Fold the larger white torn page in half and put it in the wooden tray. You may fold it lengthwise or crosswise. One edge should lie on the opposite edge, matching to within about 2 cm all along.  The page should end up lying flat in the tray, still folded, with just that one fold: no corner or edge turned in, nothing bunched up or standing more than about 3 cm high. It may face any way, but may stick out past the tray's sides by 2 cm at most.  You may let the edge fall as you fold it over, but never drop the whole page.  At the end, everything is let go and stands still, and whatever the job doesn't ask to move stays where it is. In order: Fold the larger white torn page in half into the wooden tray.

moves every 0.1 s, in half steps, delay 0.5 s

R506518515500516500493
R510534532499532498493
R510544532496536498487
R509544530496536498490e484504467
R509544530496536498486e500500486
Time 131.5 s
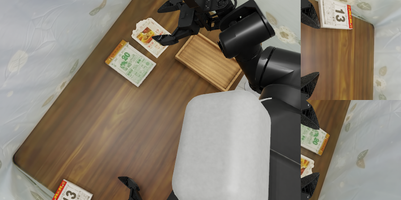C578 R495695354419556517520499598093e594689288 L456736218436560547558498581093e560660140

R515546531497534495490
R516546533495534493487
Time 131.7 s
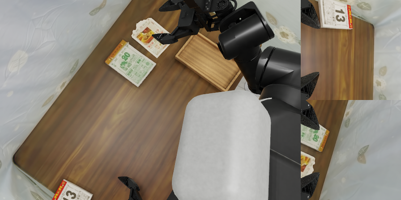C578 R496697357421556524528499596091e593690286 L456736218436560547558498581093e560660140

R514546534493536493491
R512544535489534491487
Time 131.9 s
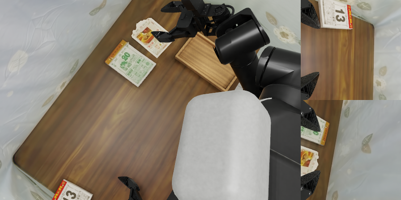C578 R498700360424557532538499593086e590690282 L456736218436560547558498581093e560660140

R514544537486532488490
R509540538482526485487
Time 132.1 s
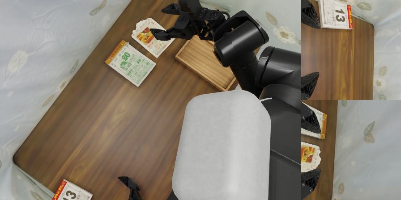C578 R498704364429557541550499586079e590690280 L456736218436560547558498581093e560660140

R508540536477518482491
R505538538475508481487
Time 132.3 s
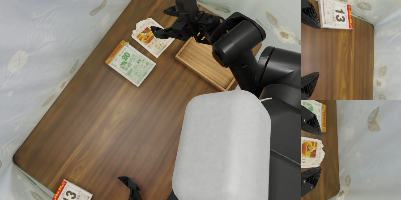C578 R500710368439560551563499577070e589691280 L456736218436560547558498581093e560660140

R521550544469502473490e532460678
R529558548463496468486e525444690
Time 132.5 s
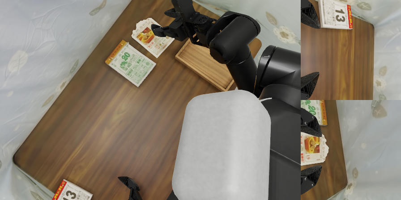C578 R502715372448565555572499569063e585692283 L456736218436560547558498581093e560660140

R533560555459492465490e515428692
R533540547469496473494e516436648
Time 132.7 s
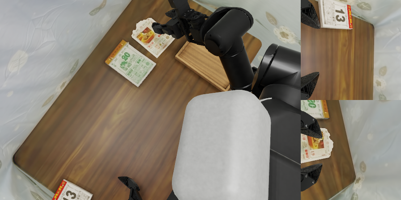C578 R503720374456571554577500563056e579693288 L456736218436560547558498581093e560660140

R529534541474494477491e506440613
R516538523482490481492
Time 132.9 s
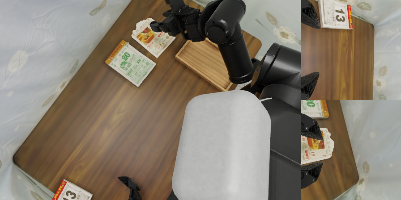C578 R502722375458574552578500562051e578693293 L456736218436560547558498581093e560660140

R504536509485490486494
R501520504491494491500e505466543
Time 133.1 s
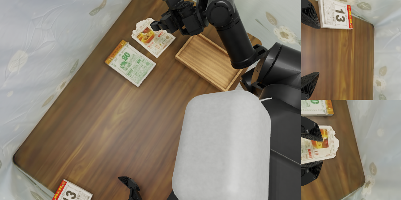C578 R502728377464583543576500565042e581689309 L456736218436560547558498581093e560660140

R501516504493494493500e513462542
R507522503493492490500
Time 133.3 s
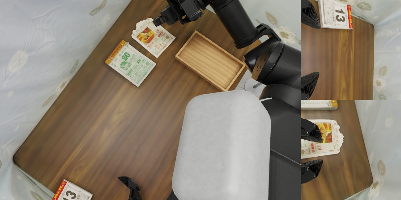C578 R505731381469589535575500566039e582684320 L456736218436560547558498581093e560660140

R505522504493494490500
R502514503494496492500e500468532
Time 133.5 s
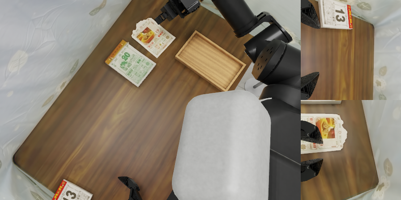C578 R507736384475593526573500569033e581678329 L456736218436560547558498581093e560660140

R502510503495496493500e507464534
R507512503495496493500
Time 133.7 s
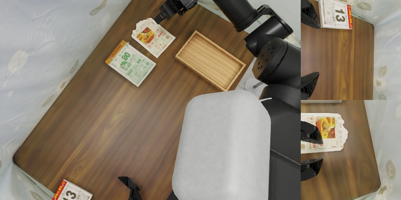C578 R506737384476594524572501569032e580676332 L456736218436560547558498581093e560660140

R503514500495496496500
R502512503497496495500
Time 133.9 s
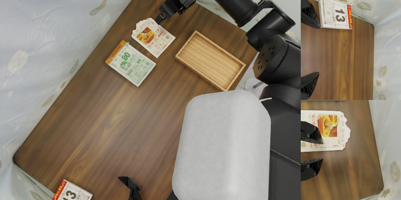C578 R507740385479596520570500572032e581672337 L456736218436560547558498581093e560660140

R502508503497496495500e503468525
Re508472521
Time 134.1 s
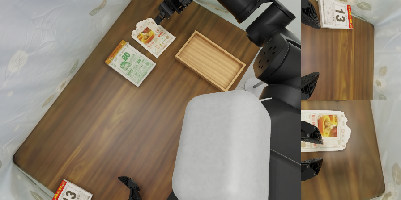C578 R507740385481597518569500572032e580670339 L456736218436560547558498581093e560660140

R508502504
R502504496
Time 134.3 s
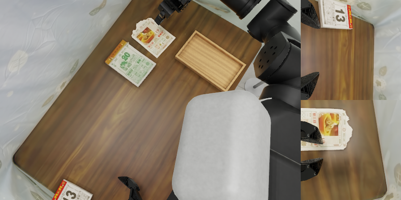C578 R507742385483597516568500573032e580668342 L456736218436560547558498581093e560660140

hold
hold
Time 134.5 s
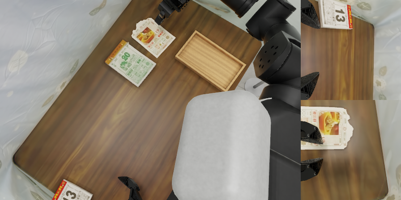C578 R507743385483598514567501574032e579666343 L456736218436560547558498581093e560660140

hold
hold
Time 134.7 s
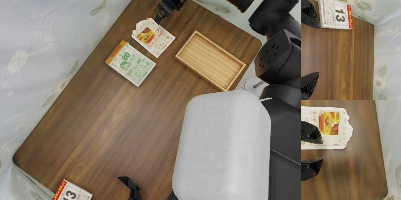C578 R507743386484598514567500574032e580663345 L456736218436560547558498581093e560660140

hold
hold
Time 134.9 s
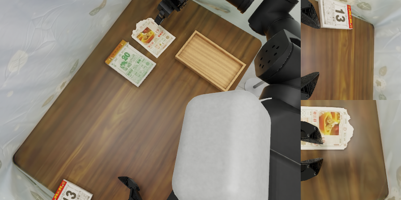C578 R507743386484598514567500575032e580664345 L456736218436560547558498581093e560660140

R499524491
R496550481
R496556481
R496546491e501494504
R498528501e502488510
R503520500
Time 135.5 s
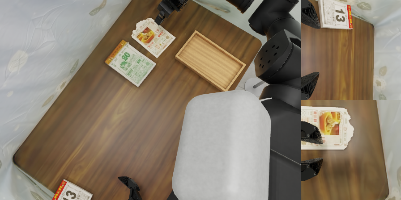C578 R507744386484598514567500574032e580664345 L456736218436560547558498581093e560660140

R500510500502498499469
R500506500502500499469
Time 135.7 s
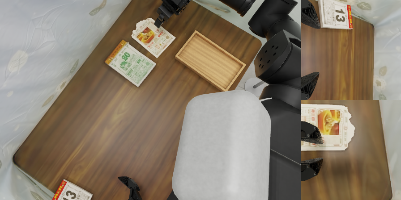C578 R507749384484598514567500574032e580665344 L456736218436560547558498581093e560660140

R506508501502500499477
R505508497499500498492
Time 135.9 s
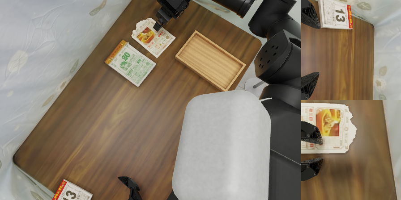C578 R506753383484598514567501574032e580665344 L456736218436560547558498581093e560660140

R505508497499500498493
R504508495499500498493
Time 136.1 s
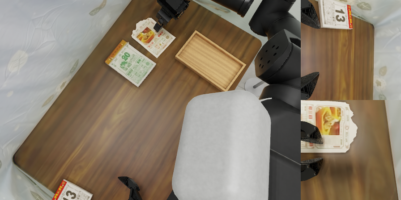C578 R506754383484598513566501575028e580664344 L456736218436560547558498581093e560660140

R503490493
R501472492
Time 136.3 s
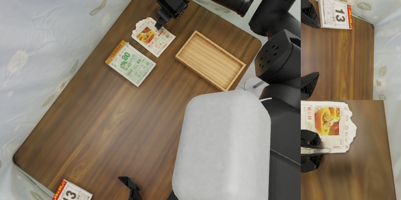C578 R506754384484598515566500575009e580664344 L456736218436560547558498581093e560660140

R494436487
R486408490e510474518
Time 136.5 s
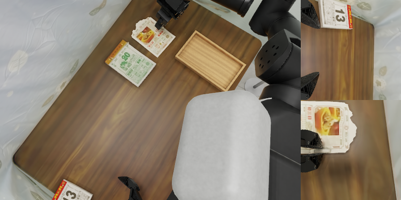C578 R506754384484598514566500575009e580664344 L456736218436560547558498581093e560660140

R481394491e511462526
R483392493
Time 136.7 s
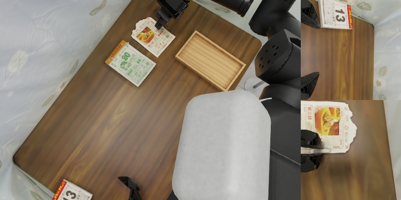C578 R506754384484598514566500575009e580664344 L456736218436560547558498581093e560660140

R488436494
R493478500
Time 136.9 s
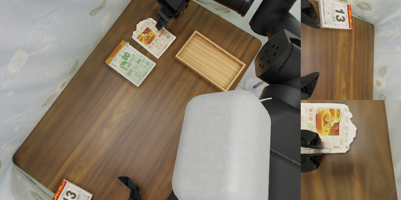C578 R506750382485598513566500575009e581663345 L456736218436560547558498581093e560660140

hold
hold
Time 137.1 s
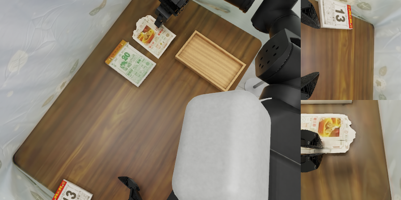C578 R505740381485598513567500575009e581661346 L456736218436560547558498581093e560660140

hold
hold
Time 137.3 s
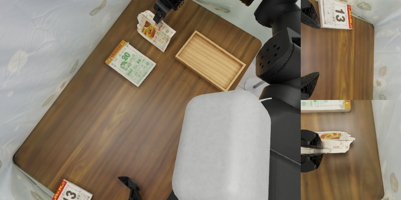C578 R504731380485598514566500575009e582658348 L456736218436560547558498581093e560660140

hold
hold
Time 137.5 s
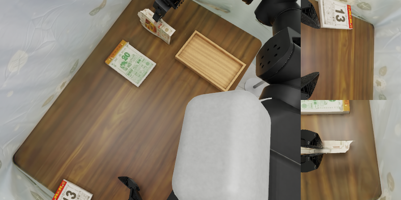C578 R503730380484598514566500575009e582657349 L456736218436560547558498581093e560660140

hold
hold
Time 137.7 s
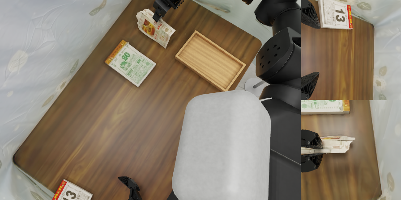C578 R503730380484598514566500575009e582657349 L456736218436560547558498581093e560660140

hold
hold
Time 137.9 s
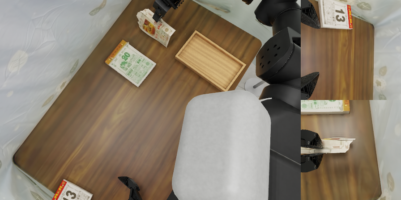C578 R503729380485598514566500575009e582657349 L456736218436560547558498581093e560660140

hold
hold
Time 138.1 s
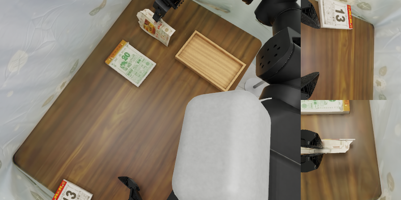C578 R503729380485598514566500575009e582657349 L456736218436560547558498581093e560660140

hold
hold
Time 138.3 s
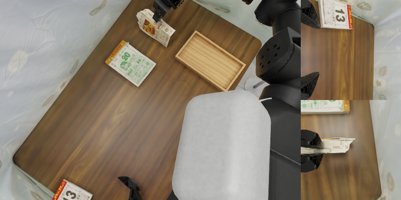C578 R503729380485598514566500575009e582657349 L456736218436560547558498581093e560660140

R500468500
R500438500
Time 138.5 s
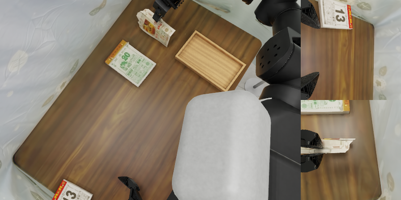C578 R503729380485598514566500575009e582657349 L456736218436560547558498581093e560660140

R505408507
R510398503503498500493e529412534
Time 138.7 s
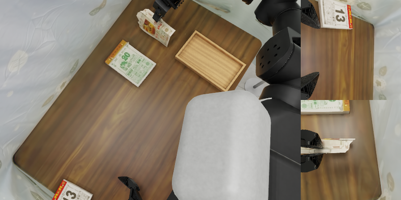C578 R503729380485598514566500575009e582657349 L456736218436560547558498581093e560660140

R535432490e556406524
R562472481503496498493
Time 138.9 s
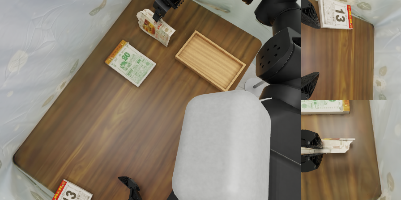C578 R503729379485598513566500575009e582656349 L456736218436560547558498581093e560660140

R570498468499494496493
R570498471
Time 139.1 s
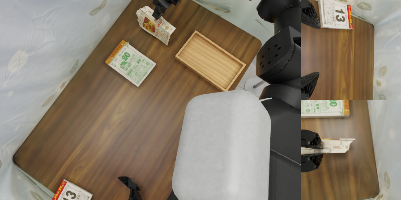C578 R503721379484598513566501575009e583653351 L456736218436560547558498581093e560660140

R570500471
R571504469
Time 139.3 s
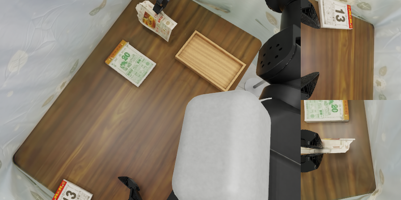C578 R504711379483598514566501575009e587645354 L456736218436560547558498581093e560660140

R567502470498498501493
R567500470e559512456
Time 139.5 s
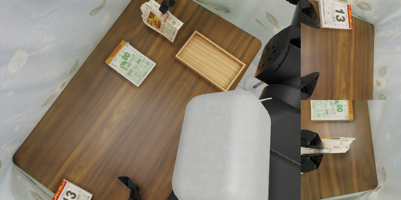C578 R510710376483598514565500576009e594638354 L456736218436560547558498581093e560660140

R565500471e559496459
R569498473502498499493
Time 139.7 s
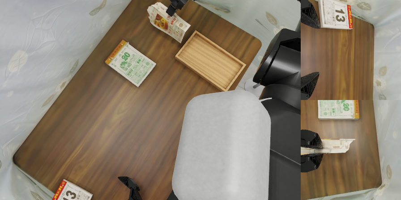C578 R515709374484598514564500577009e599637353 L456736218436560547558498581093e560660140

R571500469
R565500471
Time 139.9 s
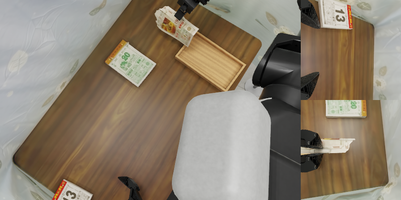C578 R524710370484598513564500577009e606643347 L456736218436560547558498581093e560660140

R565500471e553486450
R568502472500498500493e555476449
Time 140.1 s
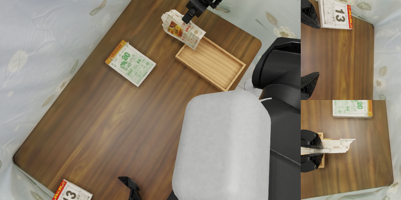C578 R528710367483598513563501577009e610645343 L456736218436560547558498581093e560660140

R570500475
R568508472
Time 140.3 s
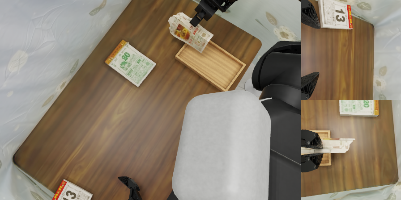C578 R537709364484598513563500578009e616646337 L456736218436560547558498581093e560660140

R565512471502498499493
R561514472e533500435
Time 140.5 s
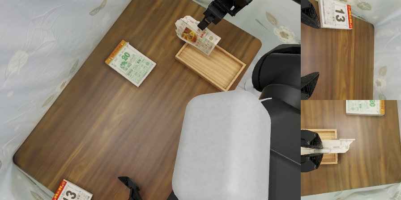C578 R543710360483598513562501578009e621647332 L456736218436560547558498581093e560660140

R545532473e524508440
R538550474
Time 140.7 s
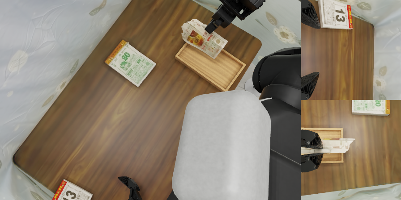C578 R548710358483598513562501579009e625645328 L456736218436560547558498581093e560660140

R518542477
R494540475e506506477
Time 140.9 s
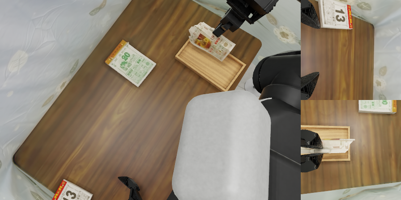C578 R556711354484598513561500579009e630647320 L456736218436560547558498581093e560660140

R478550469e503506483
R480552461
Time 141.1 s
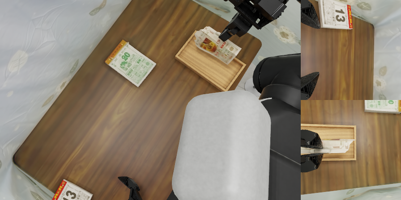C578 R560712352483598512561501579009e632648315 L456736218436560547558498581093e560660140

R477552457
R469552459e502498496
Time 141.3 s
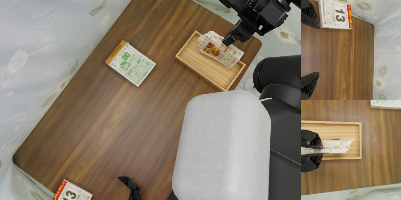C578 R565718349484598513561499579009e634650308 L456736218436560547558498581093e560660140

R474542462e509480509
R485544462
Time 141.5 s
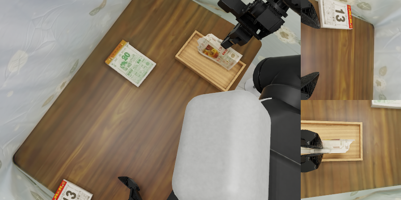C578 R564722348484598514562499579009e634651306 L456736218436560547558498581093e560660140

R483552465
R495554486e499498506
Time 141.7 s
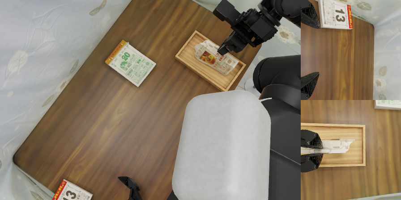C578 R562728344484598514561499579009e634652304 L456736218436560547558498581093e560660140

R511550509e506482513
R523536516
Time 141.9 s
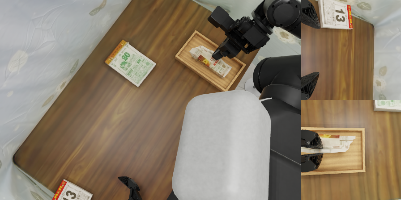C578 R559731342483597515562499578009e633654304 L456736218436560547558498581093e560660140

R522526514
R518520519
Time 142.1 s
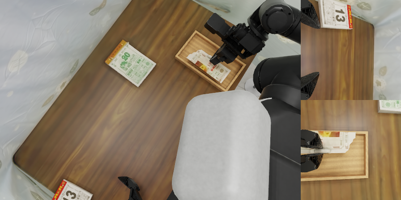C578 R557737338484598514561499579009e634653304 L456736218436560547558498581093e560660140

R519518521
R516514516
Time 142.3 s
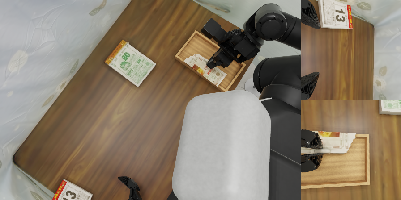C578 R556742337483598514561500579009e633653304 L456736218436560547558498581093e560660140

R515512511
R510508508
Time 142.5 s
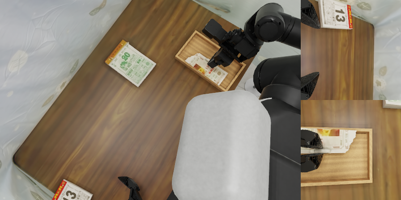C578 R558745339483598513561500579009e634652305 L456736218436560547558498581093e560660140

R509506506
R507506507
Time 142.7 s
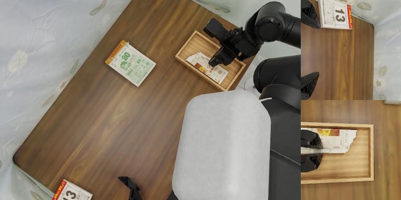C578 R559747341483598513561500579009e634651306 L456736218436560547558498581093e560660140

R510508508
R510508508
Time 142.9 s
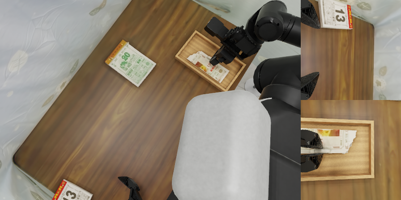C578 R560748343483598513561500579009e634651306 L456736218436560547558498581093e560660140

R510508508
R509506506
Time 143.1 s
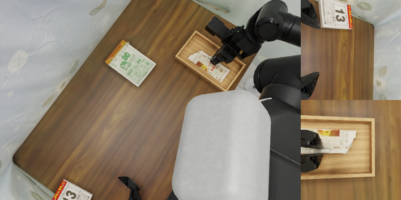C578 R561749343483598513561500579009e634650306 L456736218436560547558498581093e560660140

R507502503
R506502501
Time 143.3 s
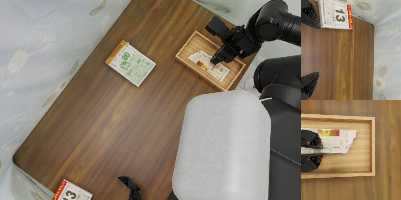C578 R561749344483598513561500579009e634650306 L456736218436560547558498581093e560660140

hold
hold
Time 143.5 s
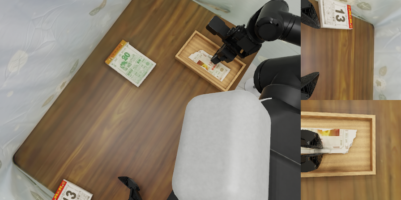C578 R562750345483598513561500579009e634650307 L456736218436560547558498581093e560660140

hold
hold
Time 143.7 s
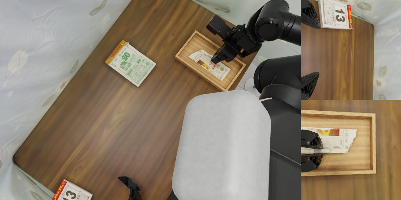C578 R562750345483598513561500579009e634649307 L456736218436560547558498581093e560660140

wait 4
R500500500500500500517
R500500500500500500517
R500500500500500500514
R500500500500500500506
hold
hold
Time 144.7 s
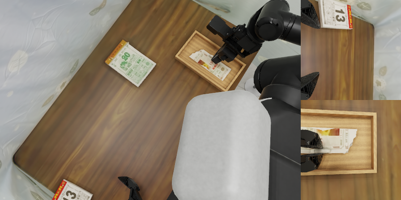C578 R563751345484598513561500579009e634649307 L456736218436560547558498581093e560660140

hold
hold
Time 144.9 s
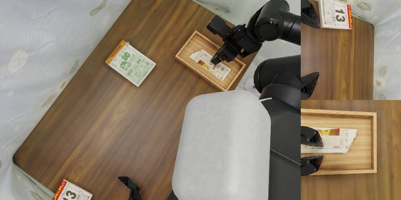C578 R563751345484598513561500579021e634649307 L456736218436560547558498581093e560660140

R500472500
R500444500
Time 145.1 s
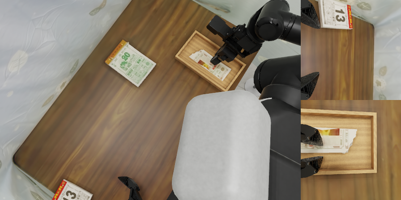C578 R563751345484598513561500579024e634649307 L456736218436560547558498581093e560660140

R497408507
R497390507
R498428511
R501476512e507476507
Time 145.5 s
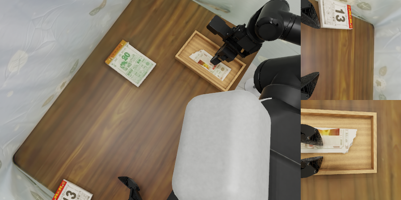C578 R563750345484598513561500579024e635649307 L456736218436560547558498581093e560660140

Re505482507
hold
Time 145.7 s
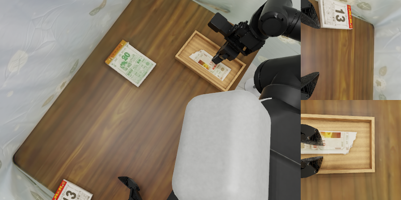C578 R563743344484598512561501579024e635647307 L456736218436560547558498581093e560660140

hold
hold
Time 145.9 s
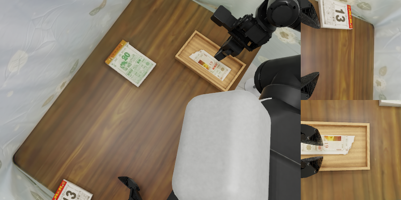C578 R563733344484598512561500579024e636645307 L456736218436560547558498581093e560660140

hold
hold
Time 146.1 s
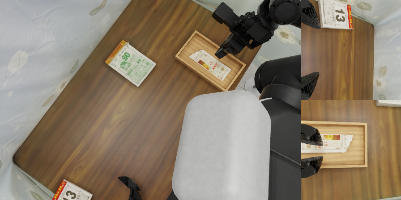C578 R563732345484598513561500579024e637643308 L456736218436560547558498581093e560660140

hold
hold
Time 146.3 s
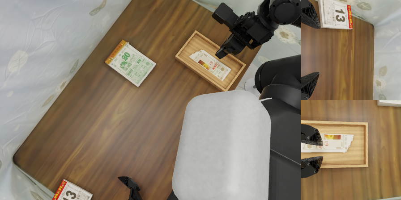C578 R563732345484598513561500579024e637643308 L456736218436560547558498581093e560660140

hold
hold
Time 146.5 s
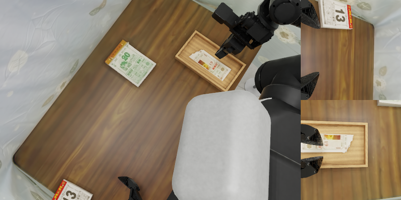C578 R563732345484598513561500579024e637643308 L456736218436560547558498581093e560660140

hold
hold
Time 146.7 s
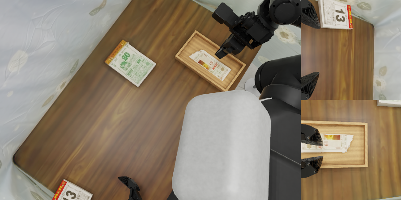C578 R563732345484598513561500579024e637643308 L456736218436560547558498581093e560660140

hold
hold
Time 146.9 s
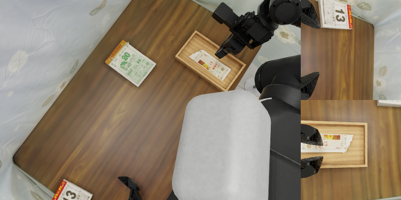C578 R563732345484598513561500579024e637643308 L456736218436560547558498581093e560660140

hold
hold
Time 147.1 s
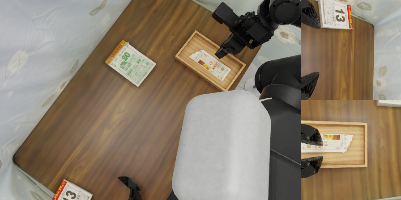C578 R563732345484598513561500579024e637643308 L456736218436560547558498581093e560660140

done
